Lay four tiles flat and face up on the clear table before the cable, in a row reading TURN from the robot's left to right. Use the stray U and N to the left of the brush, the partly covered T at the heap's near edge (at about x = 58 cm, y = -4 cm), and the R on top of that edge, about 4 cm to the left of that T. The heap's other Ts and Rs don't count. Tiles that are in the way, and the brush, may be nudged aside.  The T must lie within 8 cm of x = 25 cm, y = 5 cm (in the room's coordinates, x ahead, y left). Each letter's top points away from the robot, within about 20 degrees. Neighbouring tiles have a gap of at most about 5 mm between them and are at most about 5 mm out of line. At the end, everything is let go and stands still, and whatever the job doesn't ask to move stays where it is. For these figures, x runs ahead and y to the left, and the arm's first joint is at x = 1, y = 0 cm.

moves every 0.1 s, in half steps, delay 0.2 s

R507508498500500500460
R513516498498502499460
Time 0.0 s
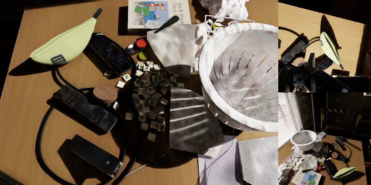C563 R429544337489599511476486596088e324456293

R536538496499502497460
R554556491497504497460
R579586486494506498462
R600608480492508497472
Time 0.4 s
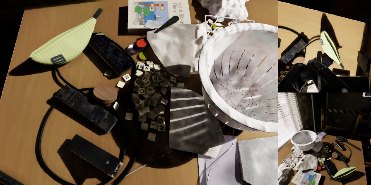C563 R431546337491599512476486596061e326455293

R617628475490510499481
R626638474490510499491
R631642476487510500500
R637642478488510498500
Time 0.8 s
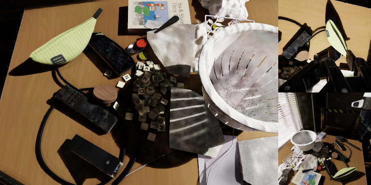C563 R443561335494599510480489597028e340450297

R642640482488510498500
R643642485490510499500
R640640488490510499500
R638638487492512499500
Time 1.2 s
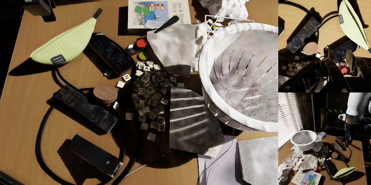C563 R460581331497600506485494599028e367449303

R623622488492510497500
R610606488492510497500
R587576488494506498500
R567552492494506498500
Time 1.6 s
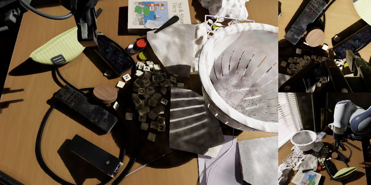C563 R477600330499600502490498599028e392455306

R547526493
R532510494
R523502495
R517500495
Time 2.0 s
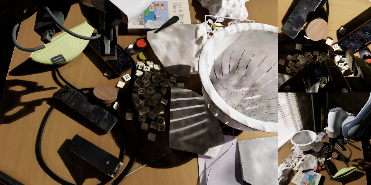C563 R484608329498600501492499600028e403462307

R515500495
R512502496
R507502498
R504502501
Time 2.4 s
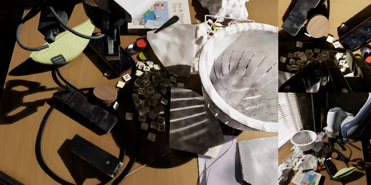C563 R486608328499600500493500600028e404462307

hold
hold
hold
hold
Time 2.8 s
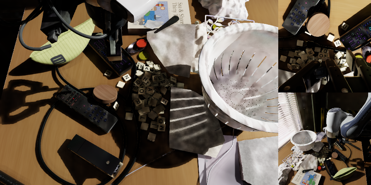C563 R487608329500600500493500600028e405463308

hold
R488524504500464500491
R479550512500430500491
R462594525502388501504
R446630534504362501508
R444630533506360502506
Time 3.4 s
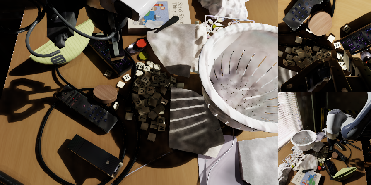C563 R486611329500600498473502596020e407464308

R451618530506368502500
R472572518506410502500
R488532511506448500500
R502504507506476500500
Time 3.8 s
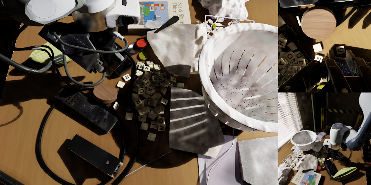C563 R478630333500600497419501559027e416472308

R507490505504486499500
R507490505504490499500
R503492503504492499500
R500494500
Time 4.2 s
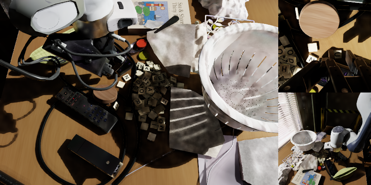C563 R477634334500600498412500547027e418475308

R498494499
R498496499
R497496501
R497496501
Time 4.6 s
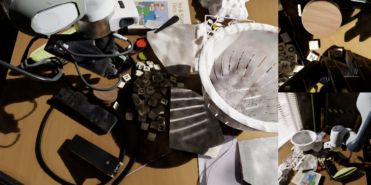C563 R477633334500600500411500545027e419475307

R497496501
R496496499
R496496499
R496498499
R496498499
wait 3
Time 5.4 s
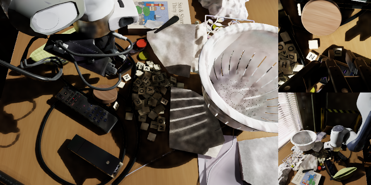C563 R477633335500600500410500544027e418474306

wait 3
R501512498
R499526497
R499536497
R500544500
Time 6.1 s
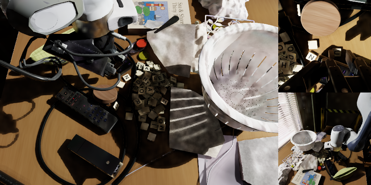C563 R477633334500600500410500545027e418475306

R503544503
R504542506
R508536507
R511532506
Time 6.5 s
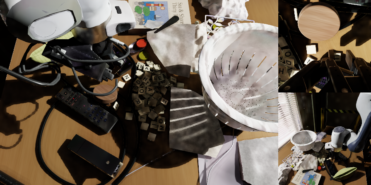C563 R476636333500600501411499545027e419476307

R513528507
R515526505
R515524505
R513524505
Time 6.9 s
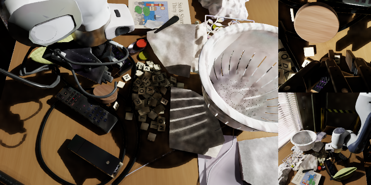C563 R475638334500600501411499545027e421477307

R513522505
R513522507
R513522507
R513520507
R511520504
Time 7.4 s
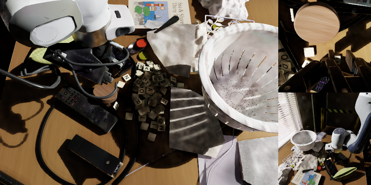C563 R475638334500600501411499545027e421478307

R509514503
R506508502
hold
hold
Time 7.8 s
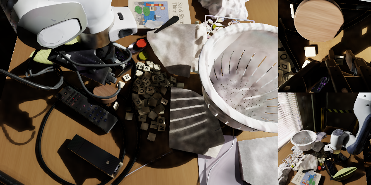C563 R477641334500600500411500545027e423480308

hold
R496500499
R496500499
R496500499
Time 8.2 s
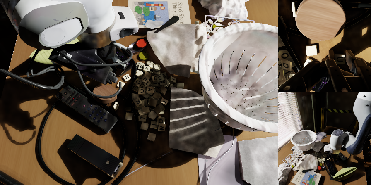C563 R477641335500600500411500545027e423480308

R496500499
R496500499
R496500499
R496500499
R496502499
R496504499
R496504499
R496504499
R496504499
R496504499
R496504499500500500473
R496504499500500500473
R496504499499500502476
R493504502499500502483
R493504502499500502483
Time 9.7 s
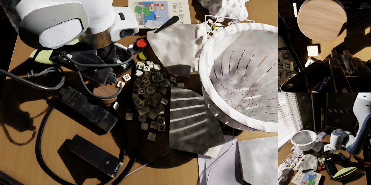C563 R478640334501600500411501545017e423480308

R493504502499500502483
R493504502
R493504502
R493504502
R493504502
R493504502
R493504502
R493504502
R493504502
R493504502
R493504502
R493504502
R493504502
R493504502
R493504502
R493504502
R493504502
R493504502
R493490502
R493474502
R491448501499504502490
R489420500499508502490
R479406495499532502490
R468398489500556500490
R442416477502592501490
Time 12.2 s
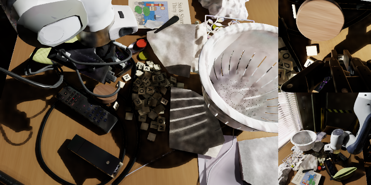C563 R477638334500600500412500547017e421478308

R419436471502616501490
R401452463500632500490
R391460461501640498490
R387464460501644496490
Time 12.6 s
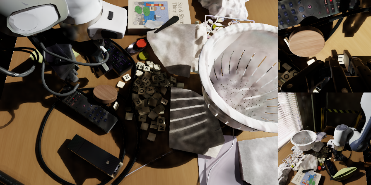C563 R470631331499600499442500582017e414471309

R386464458501646496490
R386462456499646496490
R386462456499646496490
R389464459499646496490
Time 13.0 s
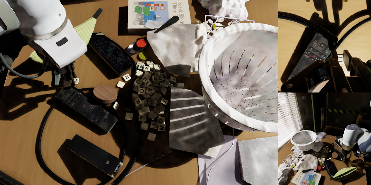C563 R453631324498600499513501599017e408466313

R391466460502646494490
R404482466502640494490
R418496469502632494490
R444518474501604496490
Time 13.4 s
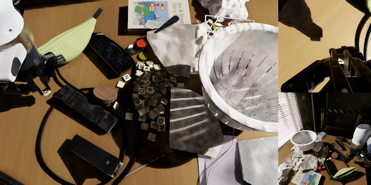C563 R436631318498600499578502563017e403463314

R463540478501578498490
R482548485501548498490
R494550494502526501490
R502534501502514501490
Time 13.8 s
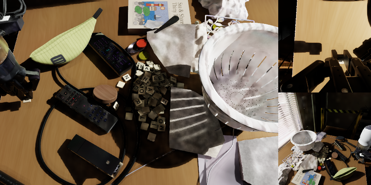C563 R427633314500600499599501516017e407465309

R509518505503508499490
R513506507503506497490
R511498506
R511494504
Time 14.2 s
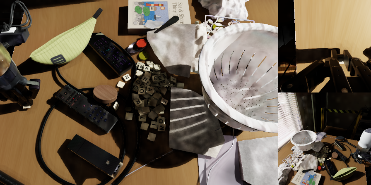C563 R425639313499600499600501509017e415471307

R510494501
R509494499
R505494498
R503496497
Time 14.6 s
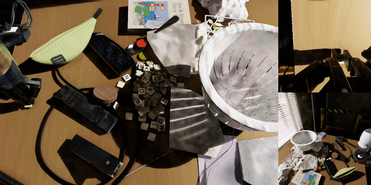C563 R426639314500600500600500508017e416472306

R501496498
hold
hold
R501498498
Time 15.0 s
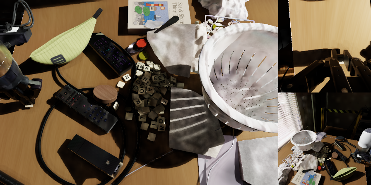C563 R426639314500600501600500506017e416472305

hold
hold
hold
hold
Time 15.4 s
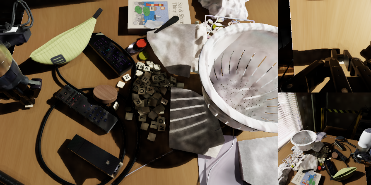C563 R426639314500600501600500507017e416472305

hold
R501500498
R501504498
R501508498
R501510498
R501512498
R499514497
R499516497
R499516497
R499516497
R497516497
R497516497
R497516497
R498514499
R501512498
R501508498
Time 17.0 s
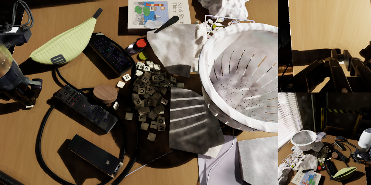C563 R426640313500600500600500507017e417473305

hold
hold
hold
hold
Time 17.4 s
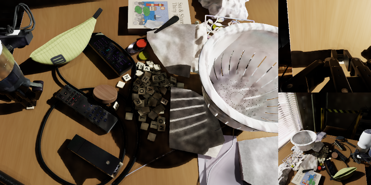C563 R427641313500600500600500507017e418474304

R499498502500498500514
R499498502500498500508
R499498502500498500508
hold
hold
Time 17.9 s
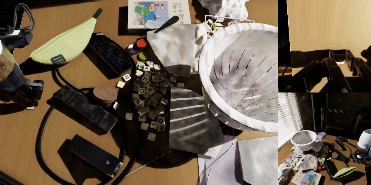C563 R427641313500600500600500507025e418474304

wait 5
R497484501
R497470501
R502442501499498502500
R503416499499496502500
R524408498500474500500
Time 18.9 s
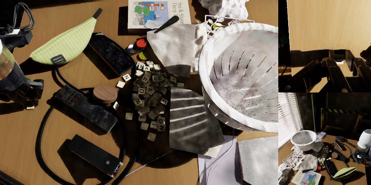C563 R427640314500600500600500509025e415471306

R541408498501454498500
R575430497501426498500
R600454499500406500500
R632474500502394501500
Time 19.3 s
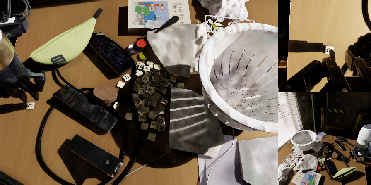C563 R433630313500600500596500530025e405463309

R652488496501388503500
R664498492499386502500
R669506490499384502500
R669514490499384504500
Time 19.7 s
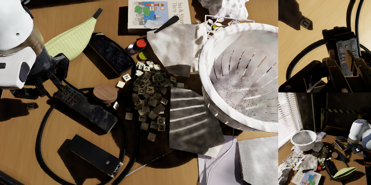C563 R451625313501600500569499572025e401461310

R671518490499384504500
R665520497499384504500
R657520505501384504500
R631524508502396505500
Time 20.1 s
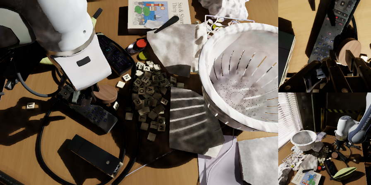C563 R475624310502600499514501599025e409466307

R610524511502410505500
R574528513503438503500e548550483
R548530515503462503500
R526526518503480503500
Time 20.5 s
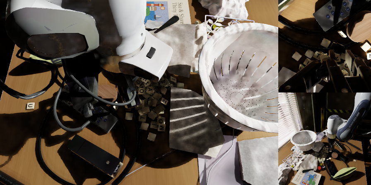C563 R493626309501600498462502593025e417473303

R515520518504492501500
R513510517
R511504517
R511500517
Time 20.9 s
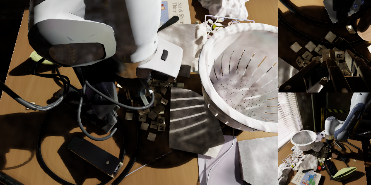C563 R496630309500600498452501588025e421477302

R511500517
R511500517
R510500519
R507500515
R506500508
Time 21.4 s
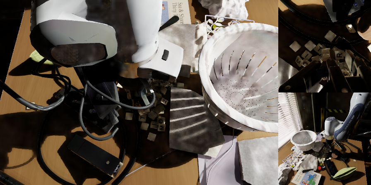C563 R497630310500600499451501587025e421478302

hold
hold
hold
hold
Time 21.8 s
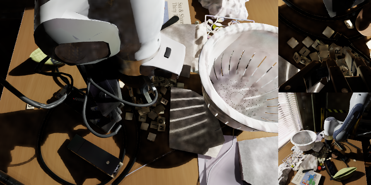C563 R498630311501600500451500587025e422478302

hold
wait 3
R497510501509500505500
R497522501516500510500
R500530500514500507500
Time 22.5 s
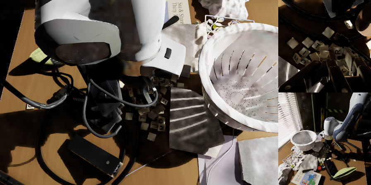C563 R498630311500600500451500587025e422478301

R503534497511500504500
R504532499
R502528505
R504520508
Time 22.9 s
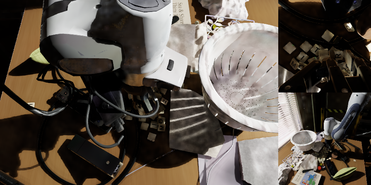C563 R497633310496600506452493587025e424481297

R506516506
R507512505
R506508502
R506506502
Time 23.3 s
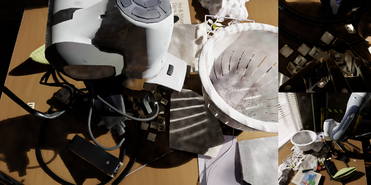C563 R497636311495600507452492587025e425483296

R506504502
R506504502
R506504502
R504504501
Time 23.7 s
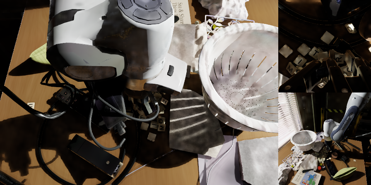C563 R497636311495600507452491587025e426483296

R504504501
hold
hold
hold
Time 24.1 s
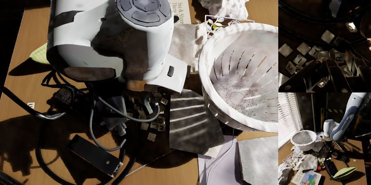C563 R498637311496600508452491587025e426484296

hold
hold
R498500499497500501475
R498500499497500501475
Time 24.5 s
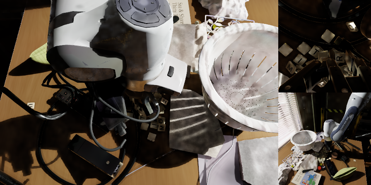C563 R498637311496600508452491587025e426484296

R498500499497500501477
R498500499497500501483
R498500499497500501483
R499500497497500501483
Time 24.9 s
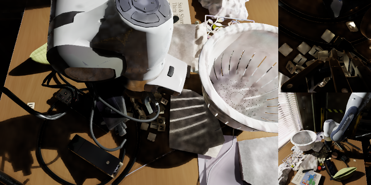C563 R498637311496600508451491587017e426484297

hold
hold
hold
hold
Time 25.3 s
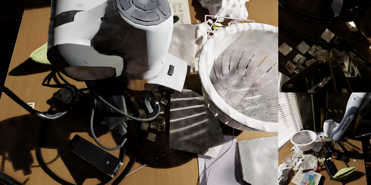C563 R498637311496600507451492587017e426484297

hold
hold
hold
hold
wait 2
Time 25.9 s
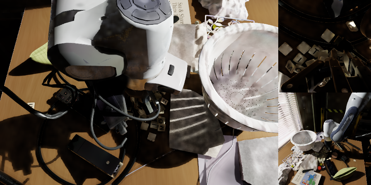C563 R498637311496600507451492587017e426484297

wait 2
R500494500
R500490500
R500484500
R500478500
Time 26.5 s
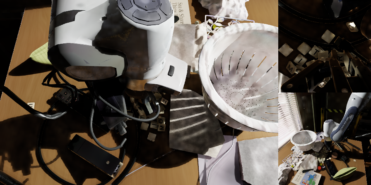C563 R498637311495600507452492587017e426484297

R500474500
R500472500
R500474500
R499478502
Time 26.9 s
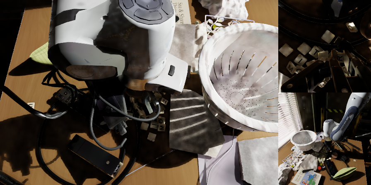C563 R498637311495600507452492587017e426484297

R497480501
R497482501
R497484503
R495488502
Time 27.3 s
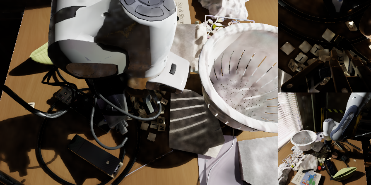C563 R498635311495600506452492587017e425483297

R493494502
R495498502
R497500503
hold
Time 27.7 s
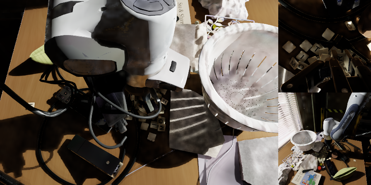C563 R498633311495600506452492587017e424481297

hold
hold
hold
hold
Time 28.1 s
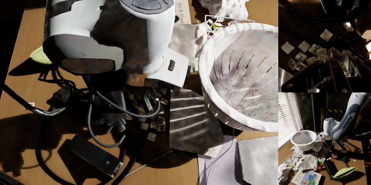C563 R497633311495600506452492587017e424481297

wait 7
R502494501
R502488501
R490474499501492498490
R473462497501484498490
R431460492499462497490
R392462487498442499490
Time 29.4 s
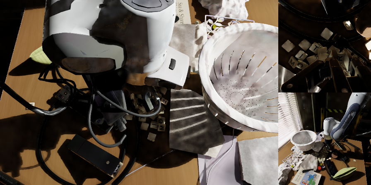C563 R497631311496600506450492586017e422479297

R347470482497430497490
R319478478497424497490
R301482476498420495490
R294484476498418495490
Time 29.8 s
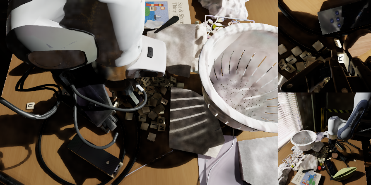C563 R484629310495600504430494571017e417473295

R295482474498418493490
R297480473498420493490
R319492472499422491490
R338506477499422491490
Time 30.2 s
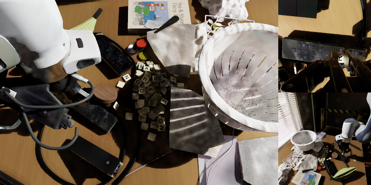C563 R451629307496600501406496533017e408465296

R385526485500436494490
R423544490499450496490
R465554490497468497490
R491558482497480497490
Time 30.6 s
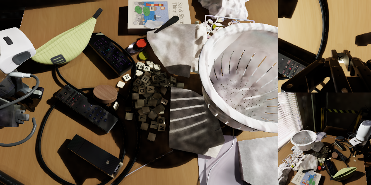C563 R430630306499600501400499504017e405463301

R506546477494488498490
R516532472494492498490
R521520471495494496490
R522512474495494496490
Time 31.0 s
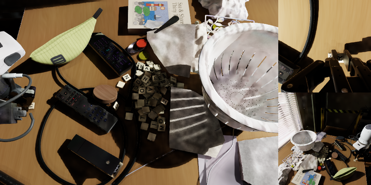C563 R424636307498600502400498495017e412469308

R519508475495496496490
R519508475495496496490
R516506480495496496490
R510506489
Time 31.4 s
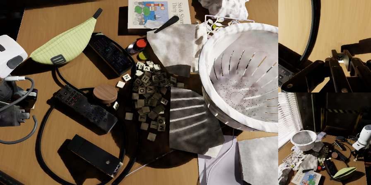C563 R426637306499600502400499494017e414470309

R504504495
hold
hold
hold
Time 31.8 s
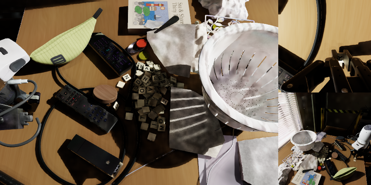C563 R427638304500600500400500492017e415471310

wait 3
R499502502
R499508504
R499510504
R499512504
R498512506
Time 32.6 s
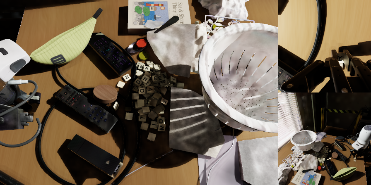C563 R427638304500600500400500492017e415472311

R499510508
R500508511
R500506513
R500508513
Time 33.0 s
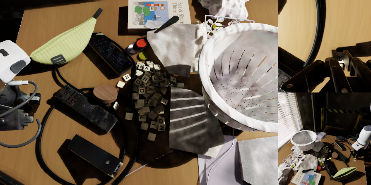C563 R427639304500600500400500492017e416473312

R499508510
R499508508
R499508508
R499506508
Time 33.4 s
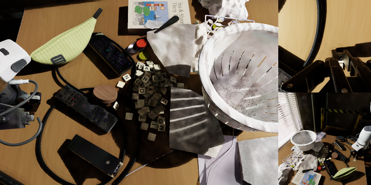C563 R427640304500600500400500492017e416473312

R499506508
R499504508
R499504508
R500504506
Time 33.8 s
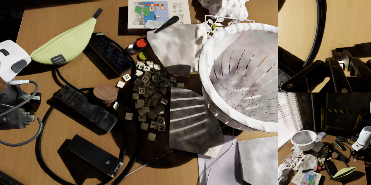C563 R427640304500600500400500491017e417474313

R501502504
hold
hold
hold
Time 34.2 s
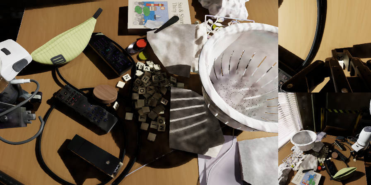C563 R427640305500600500400500491017e417474313

hold
R500500500500502500514
R500500500500502500507
R500500500500500500507
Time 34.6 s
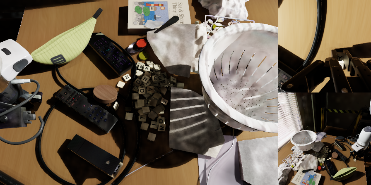C563 R427640305500600500400500492017e417474313

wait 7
R498484499
R498470499
R502444501
R504418501
R524408511501492503500
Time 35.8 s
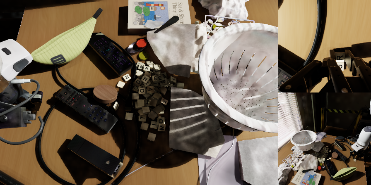C563 R428640305500600500400500492024e416473312

R543408522502486501500
R585426530500478500500
R618448531499474497500
R645468539496468499500
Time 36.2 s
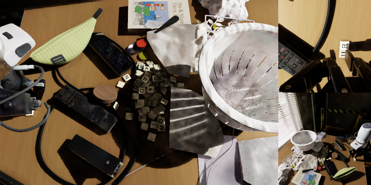C563 R432632310499600501401499488024e408465304

R659486543496466501500
R664496552497464501500
R666508559499464504500
R662516557498464506500
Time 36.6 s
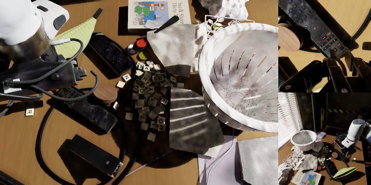C563 R454625317502600500403502475024e405462297

R659520554500466506500
R635526543500468506500
R613532534500470506500
R574540518500478506500
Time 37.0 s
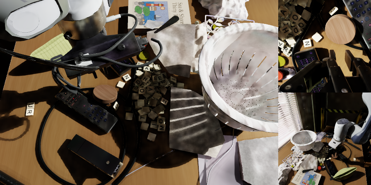C563 R478624327502600500409502459024e413469296

R544544507500486506500
R520540497499490504500
R509534493497492503500
R506520489495492502500
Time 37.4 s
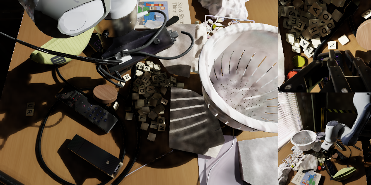C563 R489629332501600502412502452024e421477295

R507510487496492501500
R507504486494492500500
R506502483494492500500
R505500485494492500500
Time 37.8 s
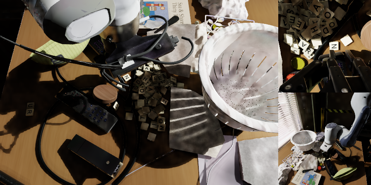C563 R489632333500600503412501452024e423480295

R503502484494492500500
R503502484494494500500
R502500488496496501500
R501500492
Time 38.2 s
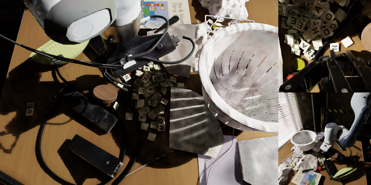C563 R490632332500600502413501450024e423480295

hold
hold
hold
hold
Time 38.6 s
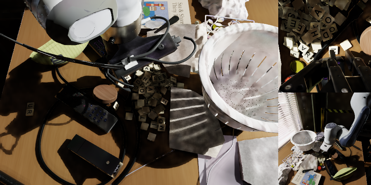C563 R490632331500600500414500449024e423480296

hold
R503512503
R508524503
R509532505
R509534505
R507528509
R506520513
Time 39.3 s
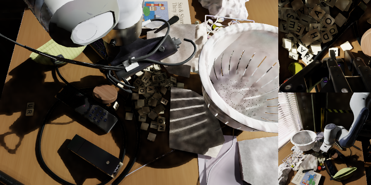C563 R490635331499600499414499448024e424482296

R505512517
R502506518
R500504519
R500504519
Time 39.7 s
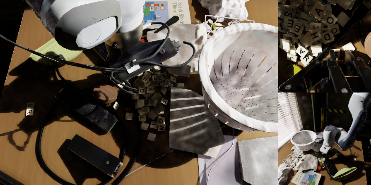C563 R490637331498600499415498448024e426484297

R498504518
R498504518501506496500
R498504516503506497500
R500504513503506497500
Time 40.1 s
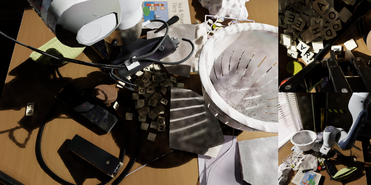C563 R490637333498600499415498447024e426484298

R501502509503506497500
R501502509503506497500
R501502509503506497500
R501502509503506497500
R501502509503506497500
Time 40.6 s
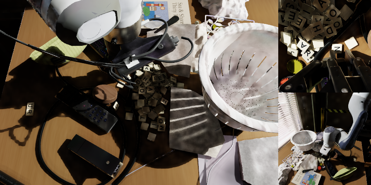C563 R489638334499600499415498447024e426484299

R500502506
R497502503
hold
hold
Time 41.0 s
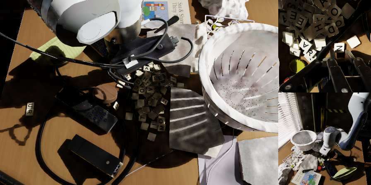C563 R490638335500600500414500449024e426484298

hold
hold
hold
hold
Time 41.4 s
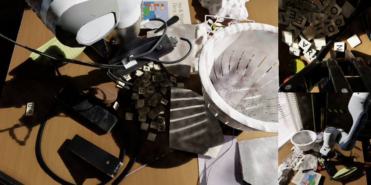C563 R489638335500600500414500449024e426484299

hold
R501502498
R503506499
R503508499
R502512501
R502514501
R503514503
R503512503
R506510502
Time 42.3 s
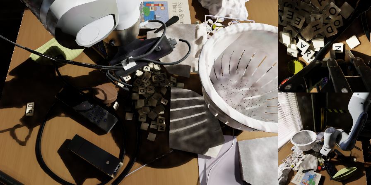C563 R489639335500600500414500449024e427485299

R506508502
R506508502
R506508502
R506508502
R508506503
R508504503
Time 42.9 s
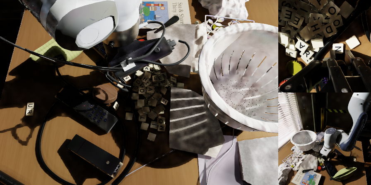C563 R489640335500600500414500449024e427485299

R508502503
R504502501
hold
hold
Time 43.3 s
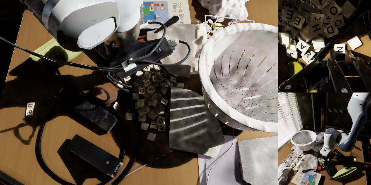C563 R490640335500600500414500449024e427486299

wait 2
R501502498499500502476
R501502498499500502476
R501502498499500502479
R496502499499500502483
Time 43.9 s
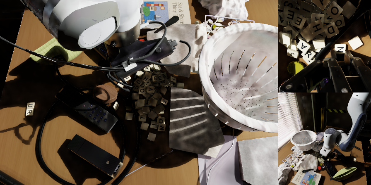C563 R490640335500600500414501449019e427486299

R496502499499500502483
R496502499499500502483
hold
hold
hold
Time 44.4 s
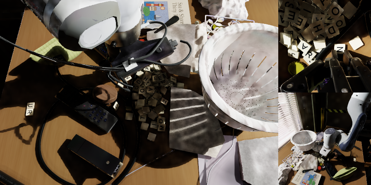C563 R490640335500600500414500449017e427486299

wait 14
R496486499
R496472499
R496444499500502500490
R496418499500506500490
R487404493501528498490
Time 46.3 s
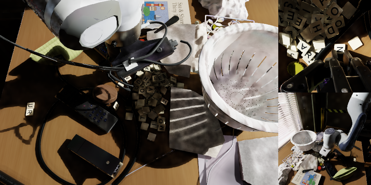C563 R490640335499600500414499449017e427486299

R477398488501550496490
R454416475499586496490
R434436466499616496490
R415452453498640495490
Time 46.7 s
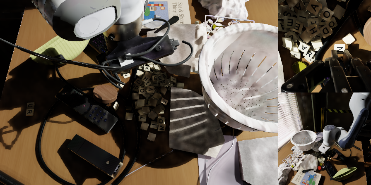C563 R489634334498600500407498464017e424481298

R404458447496652492490
R395458442497660490490
R392454441497662490490
R389452437498664489490
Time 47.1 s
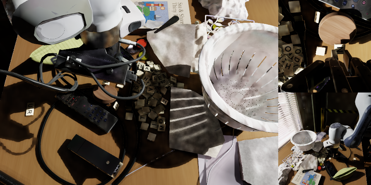C563 R477632327495600500406495533017e418474301

R389452435498664489490
R389452435496664488490
R389454435495664490490
R390456438495664490490
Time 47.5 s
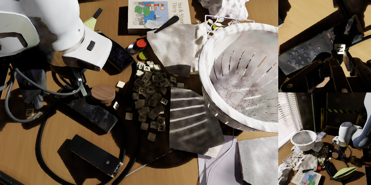C563 R460632316495600500463498593017e412468305

R392456439498664489490
R400458439496664488490
R408460442496664488490
R426476451497650490490
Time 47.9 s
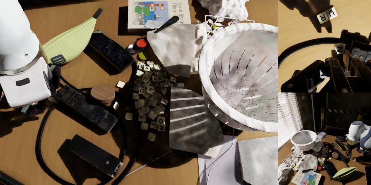C563 R443631307495600500546503589017e406464306

R439492455497636490490
R461514461497604490490
R476534466494576492490
R488542474496546492490
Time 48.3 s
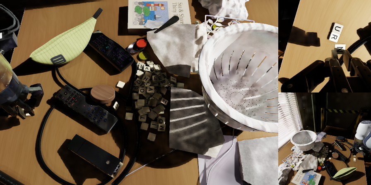C563 R430631301496600502594503534017e405463301

R497542484496526494490e561556454
R506528489496514494490
R514512490496508494490
R515498488496502492490
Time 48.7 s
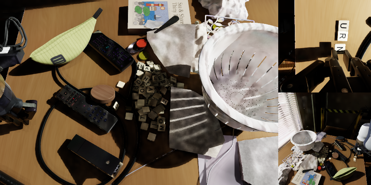C563 R426638299497600502600503508017e413469293

R514490484494500492490
R513486481494498492490
R511488481494498494490
R508488484496498494490
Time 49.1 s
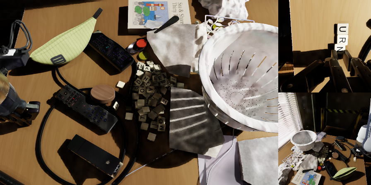C563 R427639300497600502600503507017e416472292

R504490489
R501492492
R498494495
R496494499
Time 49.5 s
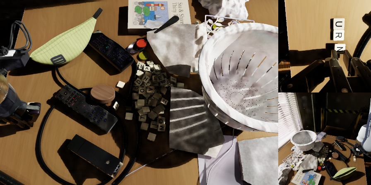C563 R429639298500600500600500507017e415472291

R497496501
R497496501
R500496500
R500496500
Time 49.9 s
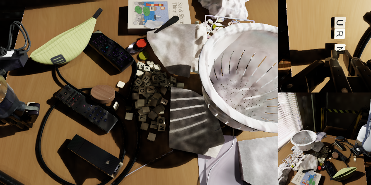C563 R428638297500600500600500508017e415472291

R502496501
hold
hold
hold
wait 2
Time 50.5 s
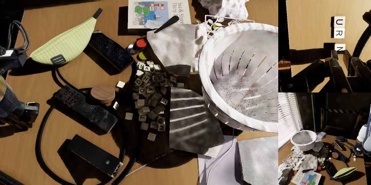C563 R428638297500600500600500508017e415471291

R499506502
R499510502
R499512502
R499516502
R498516506
R497516508
R499518510
R499518510
R499518508
R500518506
R501518504
R501518504
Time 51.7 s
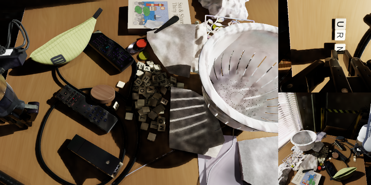C563 R428638298500600500600500508017e415472291

R502516505
R505512504
R505508504
R506504502
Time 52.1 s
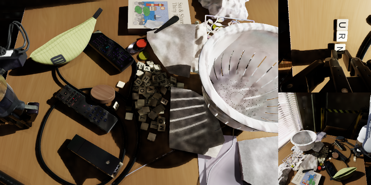C563 R427640298500600500600500508017e417473291

hold
hold
hold
hold
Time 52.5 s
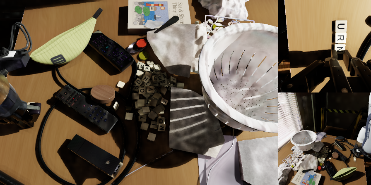C563 R428641299500600500600500507017e418474291

hold
hold
R498498499499500502514
R498498499499500502507
R499498497499500502507
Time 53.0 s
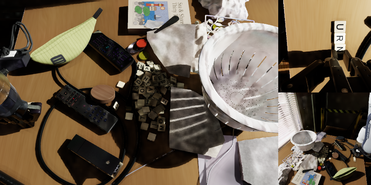C563 R428641299500600500600500507017e418474291

hold
hold
hold
hold
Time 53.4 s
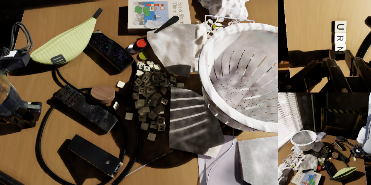C563 R428641299500600499600500508024e418474292

hold
hold
hold
hold
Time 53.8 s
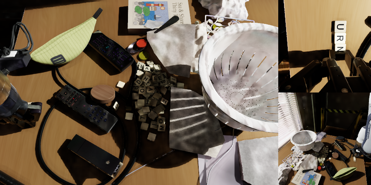C563 R428641299500600500600500507024e418474292

hold
R498484499
R498468499
R500442500501496498500
R501420498501492498500
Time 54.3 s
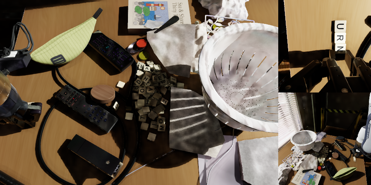C563 R428640299499600500600501507024e417473292

R515416493499464497500
R530418487499440497500
R561440483499402497500
R583462481499376497500
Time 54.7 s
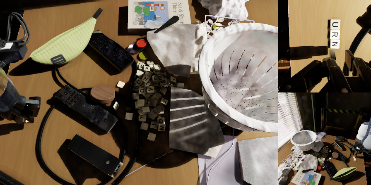C563 R430633298499600501599501514024e408465297

R612482472498356499500
R632498462498348499500
R645506456497344501500
R653516452497342501500
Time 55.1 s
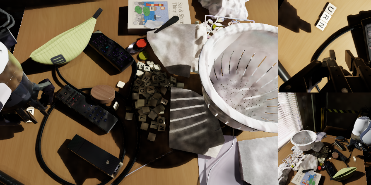C563 R444625297501600501573499568024e400459303

R655524451497342501500
R657532452497342503500
R661536459499342502500e586572443
R663536464499340502500
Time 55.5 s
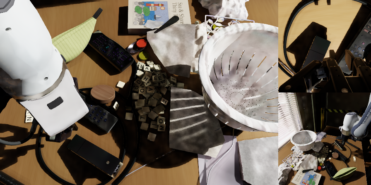C563 R466622291501600500502500600024e404462298

R654538472501340503476
R647538475501340503476
R620544479502362501479
R599548484504384499488
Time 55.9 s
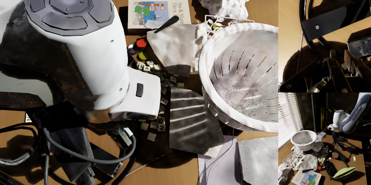C563 R488622286500600499429501571016e413469291

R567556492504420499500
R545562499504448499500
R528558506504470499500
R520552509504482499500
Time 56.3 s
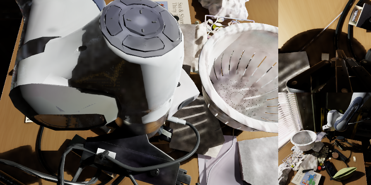C563 R500625282499600498403500524000e419477285

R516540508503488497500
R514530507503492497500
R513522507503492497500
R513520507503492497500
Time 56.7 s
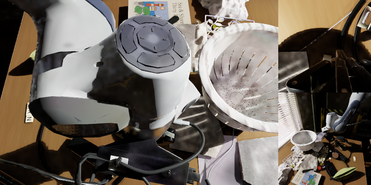C563 R501630282498600499402498518000e422481284

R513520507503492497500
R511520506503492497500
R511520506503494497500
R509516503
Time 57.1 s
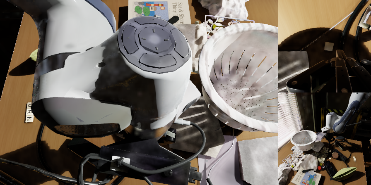C563 R502630283498600499401499516000e422481283

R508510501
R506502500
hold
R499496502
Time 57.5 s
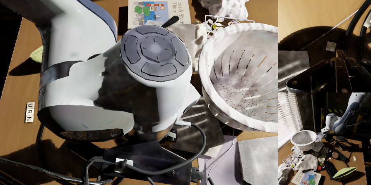C563 R503633283499600500401499514000e423483282

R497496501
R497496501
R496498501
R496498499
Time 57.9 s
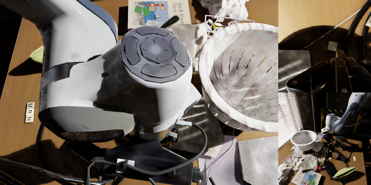C563 R503633283500600500401500514000e423484281

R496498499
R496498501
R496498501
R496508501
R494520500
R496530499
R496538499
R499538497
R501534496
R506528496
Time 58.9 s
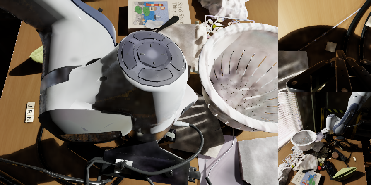C563 R502635284500600501401500513000e424485281

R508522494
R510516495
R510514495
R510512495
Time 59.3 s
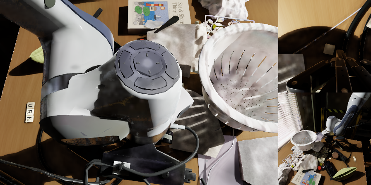C563 R501638284500600501401499513000e425486281

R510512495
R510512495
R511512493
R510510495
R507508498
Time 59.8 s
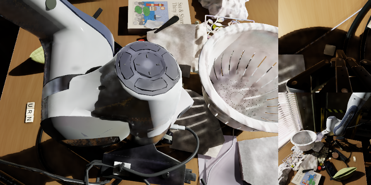C563 R502639284500600501401500513000e425487281

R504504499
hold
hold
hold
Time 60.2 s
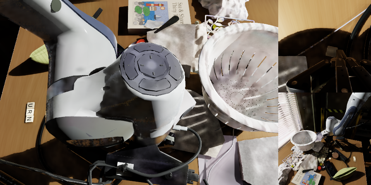C563 R503640283500600500401500513000e426488281

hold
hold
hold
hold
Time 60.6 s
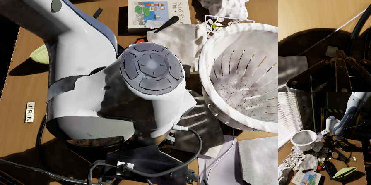C563 R503640283500600500401500514000e426488282

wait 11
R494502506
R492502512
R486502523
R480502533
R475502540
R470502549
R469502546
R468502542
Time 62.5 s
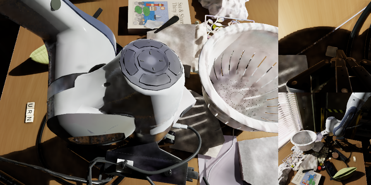C563 R503640284500600499401500514000e426488282

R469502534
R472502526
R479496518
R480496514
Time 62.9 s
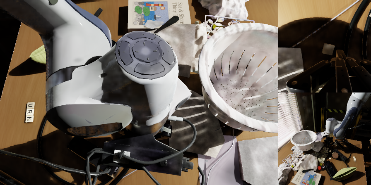C563 R502640288500600499401500514000e426488284

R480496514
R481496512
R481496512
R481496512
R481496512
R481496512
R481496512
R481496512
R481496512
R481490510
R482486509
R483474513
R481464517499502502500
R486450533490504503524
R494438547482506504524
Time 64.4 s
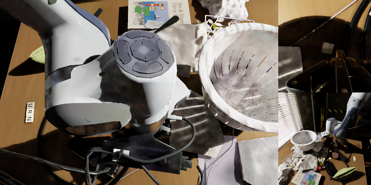C563 R501640289500600500401501514000e426487285

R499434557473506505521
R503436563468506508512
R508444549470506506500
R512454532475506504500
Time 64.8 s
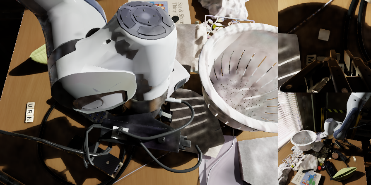C563 R501638296498600492401500516023e426485292

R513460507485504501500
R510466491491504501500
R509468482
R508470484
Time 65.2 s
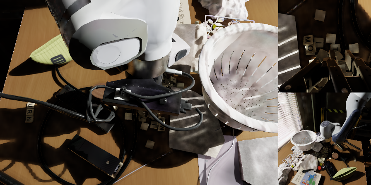C563 R501635303496598482402499518024e426484303

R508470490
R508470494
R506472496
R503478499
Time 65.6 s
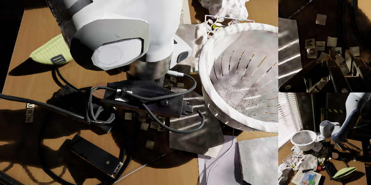C563 R502634302496598480402499519024e426484303

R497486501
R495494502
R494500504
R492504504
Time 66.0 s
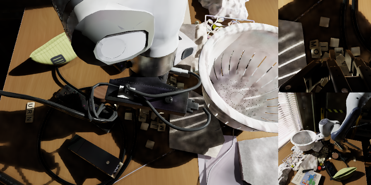C563 R503631301496598479402500520024e425483303

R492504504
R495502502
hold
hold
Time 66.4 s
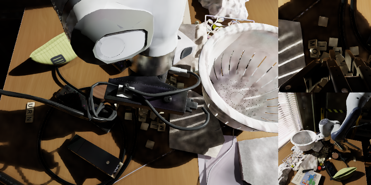C563 R502631301495598479402499519024e425483303

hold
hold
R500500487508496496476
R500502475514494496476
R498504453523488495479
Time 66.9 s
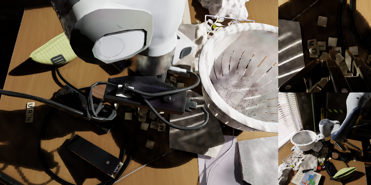C563 R502631301495598480402499519023e425482302

R497506437530484494488
R496506439532484494500
R495506449531486496500
R498502476522490497500
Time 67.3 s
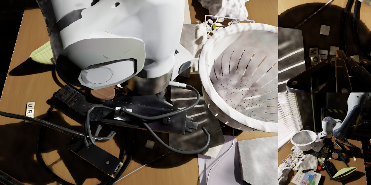C563 R502632294498599488401500515000e424482294

R501502498516492497500
R504502514510494497500
R504504518507496498500
R504504514504498499500
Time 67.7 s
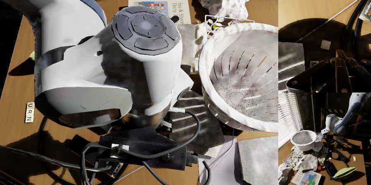C563 R501632288499600497401500512000e422482284

R504504508
R502504505
R503504503
R502504501
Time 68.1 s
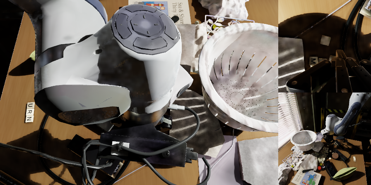C563 R501632289499600500401500511000e422482284

R501504496
R501504496
R501504496
hold
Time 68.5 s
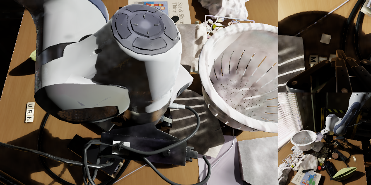C563 R501632290500600500401500510000e423482285

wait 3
R502514501
R500526500
R500534500
R502538501
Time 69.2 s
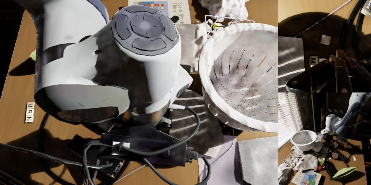C563 R501633290500600500401500510000e423482285

R504534499
R509530499
R511522498
R511516498
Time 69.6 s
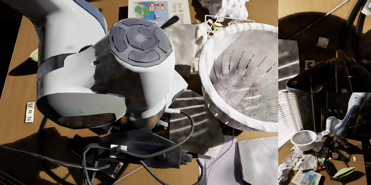C563 R499638290499600500401499511000e425484285

R511512498
R511510498
R511508500
R511506500
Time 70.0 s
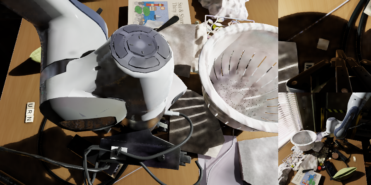C563 R500639290499600500401499511000e426486285

R511504500
R510504497
R510504497
R507504498
R505504498
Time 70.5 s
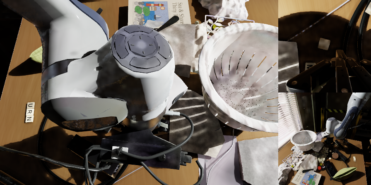C563 R500639290500600500401500511000e426486285

hold
hold
hold
hold
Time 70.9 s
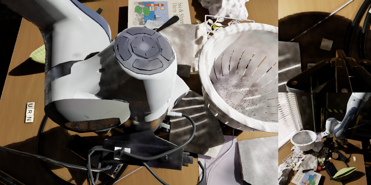C563 R501640290500600500401500510000e426487285

hold
hold
hold
hold
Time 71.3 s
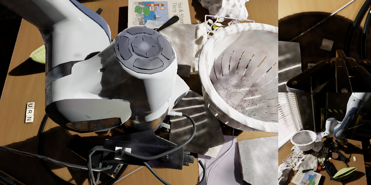C563 R501640290500600500401500510000e426487285

hold
hold
hold
hold
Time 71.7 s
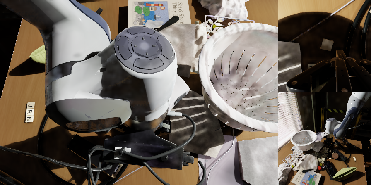C563 R501640290500600500401500511000e426487285

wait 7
R496498501
R494498500
R487498500
R481498500
R475498500
R473498499
R475496500
R477496500
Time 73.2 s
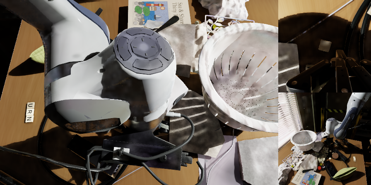C563 R500640289499600499401499510000e426487285

R480496502
R484498503
R486498504
R486498504
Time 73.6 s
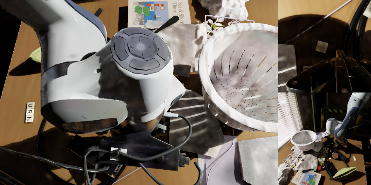C563 R499640289499600499401499511000e426486285

R487498502
R490498503
R493500502
hold
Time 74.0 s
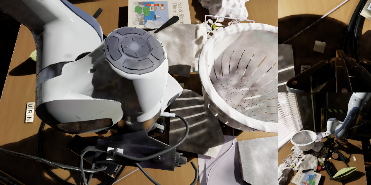C563 R498640289499600499401500511000e425486285

hold
hold
hold
hold
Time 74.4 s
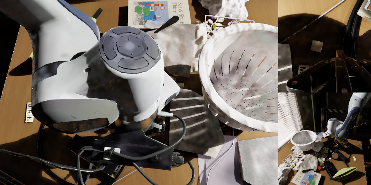C563 R497640289500600500401500511000e425485285

R504496499
R506490500
R506480502
R505470504
R509460522491504501524
R516450539482508502524
R522454559473510505521
R527460569468512508512
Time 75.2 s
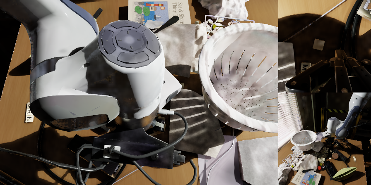C563 R498637290500600498401501512007e424483287

R531472557470512506500
R532482541475510504500
R527492514484506503500
R522498497489504500500
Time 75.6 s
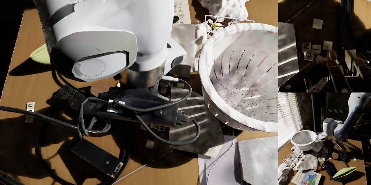C563 R499632301497599485401500517024e424481299

R519502490493502502500
R518504491
R516504497
R516504502
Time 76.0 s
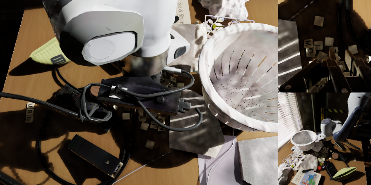C563 R500631301497598481402500519024e424481303

R516504503
R512506502
R508506501
R503504499
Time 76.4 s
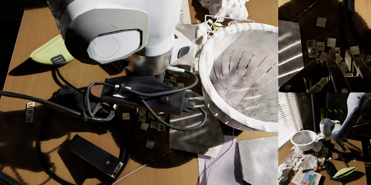C563 R501631301496598480402500519024e424482303

hold
hold
hold
hold
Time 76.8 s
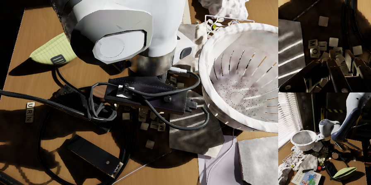C563 R502632301496598479402500519024e425483304

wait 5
R496510494
R494520487
R493530485
R493540485
R497540490
R501536496
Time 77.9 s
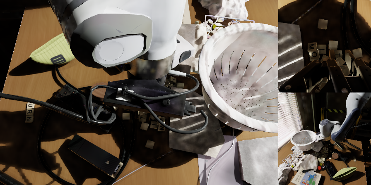C563 R501633300495598478402499520024e426483303

R506530500
R508524501
R511520500
R513518500
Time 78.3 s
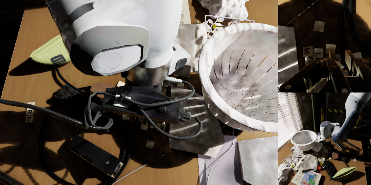C563 R500637299494598479402498520024e427485303

R513516498
R513514498
R513512498
R513512500
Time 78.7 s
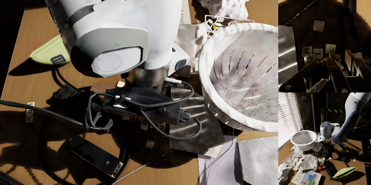C563 R500637299494598479402498520024e427486303

R509512499
R507510498
R503506499
hold
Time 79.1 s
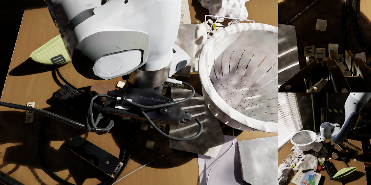C563 R501639299495598479402499519024e428487303

hold
hold
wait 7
R499496502502500501476
R499498502502500501476
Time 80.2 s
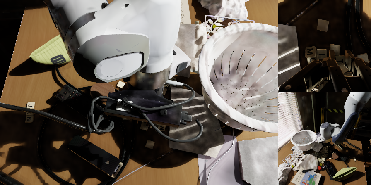C563 R502639299496598479402500519024e428488303

R499498502500500500479
R497498501500500500483
R497498501500500500483
R497498501500500500483
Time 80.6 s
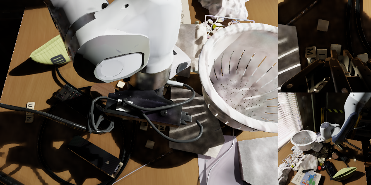C563 R502639299496598479402500520017e428488303

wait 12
R500496500
R502492501
R501490498
R499490496
R497492490
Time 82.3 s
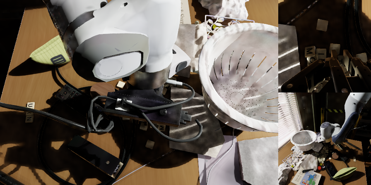C563 R501639299496598480402500519017e428487303

R495496483
R495494479
R496490475
R498480476
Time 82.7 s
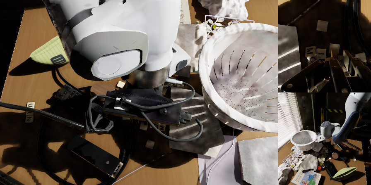C563 R501638298496598480402500520017e427486303

R498472480
R489458488499510502490
R479446495499522502490
R451446506501558503490
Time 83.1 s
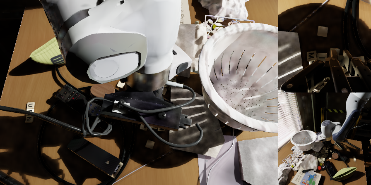C563 R501635296496598480402501521017e426484302

R426450518503590503490
R391466533502618505490
R368480544502636505490
R349488550501644504490
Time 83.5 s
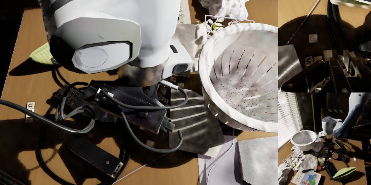C563 R496629297492598482413502550017e422478302

R338492551501650504490
R336490550499652504490
R338488549499652502490
R339486547500652500490
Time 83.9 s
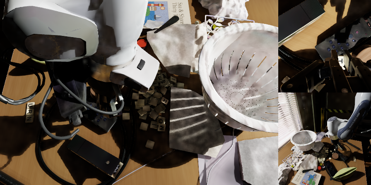C563 R474628305480598494470500595017e415471304

R341484548498652499490
R345484547498652499490
R350484547498652499490
R372496539500644500490
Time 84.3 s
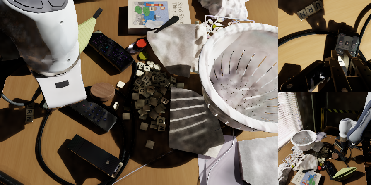C563 R450628312481598510547500588017e407464305

R393508528500638500490
R426532516500612500490
R449554514502590501490e581558486
R466566513502564501490e592570498
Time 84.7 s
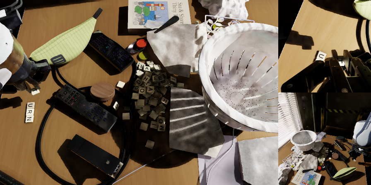C563 R432628318492598518592500540017e401460306

R479578518503544503490e599576509
R492572523503528503490e590572510
R503560520501514503490
R514546515
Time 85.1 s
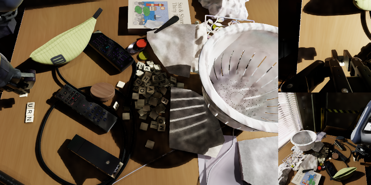C563 R425631318499598521599499511017e405463305

R518530510
R518522509
R516518508
R516516508
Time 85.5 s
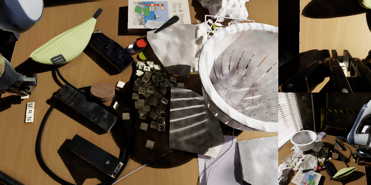C563 R424635319498598521600501507017e411468306

R513516507
R508514503
R502510501
R500504500
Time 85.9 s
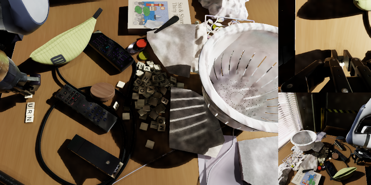C563 R426637320499598521600500507017e413469306

hold
R500496500
R500494500
R500494500
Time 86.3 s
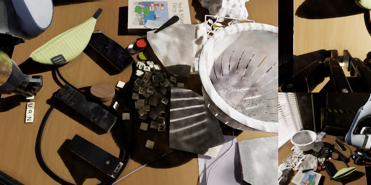C563 R426638320498598521600500507017e414470307

R500494500
R500494500
R500494500
R499494502
R499494502
R499498502
R499504504
R499506502
R500510500
R501510496
R504510495
R504510495
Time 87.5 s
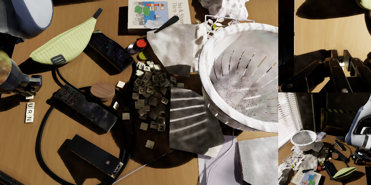C563 R426638320498598520600500508017e414470307

R504510495
R503512499
R502512501
R503512503
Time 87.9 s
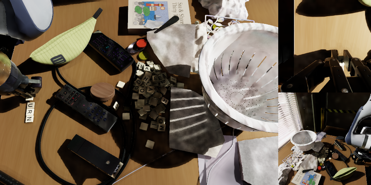C563 R426638319498598520600500508017e414470307

R503512503
R502512505
R501512503
R499510502
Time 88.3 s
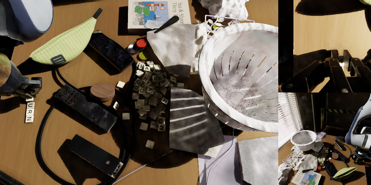C563 R426638319499598520600500508017e414471307

R499508502
R499506502
hold
hold
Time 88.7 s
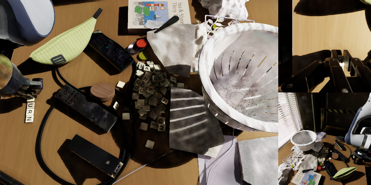C563 R426640319499598521600500507017e415471307

hold
hold
hold
R500498500500500500514
R500498500500500500510
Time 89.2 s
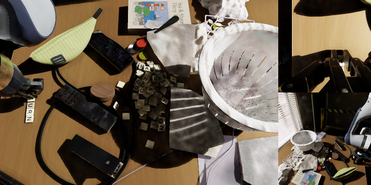C563 R426640319498598521600500507017e416472307

R500498500500500500510
hold
hold
hold
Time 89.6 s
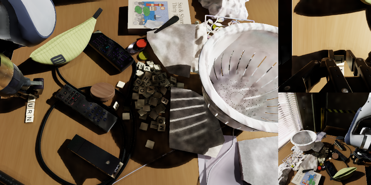C563 R426640319498598521600500507027e416472307

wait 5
R500490500
R500480500
R501460496497500501500
R501440490494500500500
R504420476488502498500
R507408462484502497500
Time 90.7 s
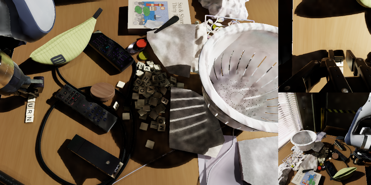C563 R426639320498598521600501508027e414470306

R507406450480502497500
R504406442476502496500e340406543
R497414442475504498500e348418546
R492422451475504498500e358428535
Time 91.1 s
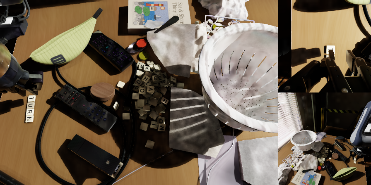C563 R430630315499599514600500509027e406463303

R485438469481504500500e385446519
R481456481487504500500e417462507
R479472495493506502500
R480484502
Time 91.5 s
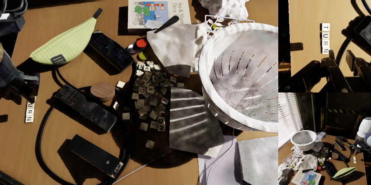C563 R433622306501600502600499510027e393456308

R485492507
R489496507
R491496507
R492496506
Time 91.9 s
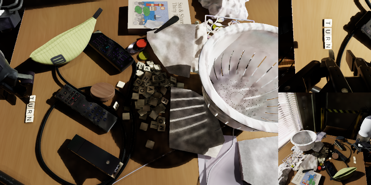C563 R431620305501600499600499508027e388454309

R494496506
R494496506
R496496505
hold
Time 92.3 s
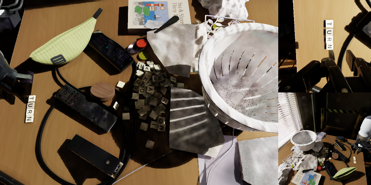C563 R431619306500600499600500507027e387453308

hold
hold
hold
hold
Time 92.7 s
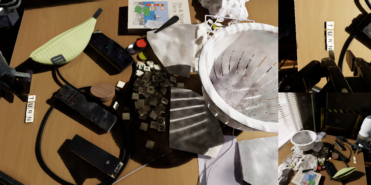C563 R430619306500600500600500507027e386453308

hold
hold
hold
hold
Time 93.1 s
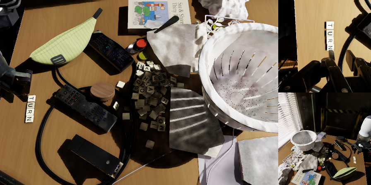C563 R430619306500600500600500507027e386453308

hold
hold
hold
hold
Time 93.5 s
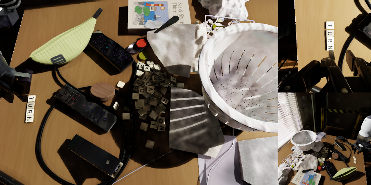C563 R430619306500600500600500507027e386453308

hold
hold
hold
hold
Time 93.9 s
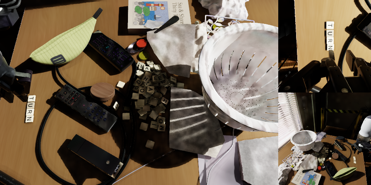C563 R430619306500600500600500507027e386453308

done
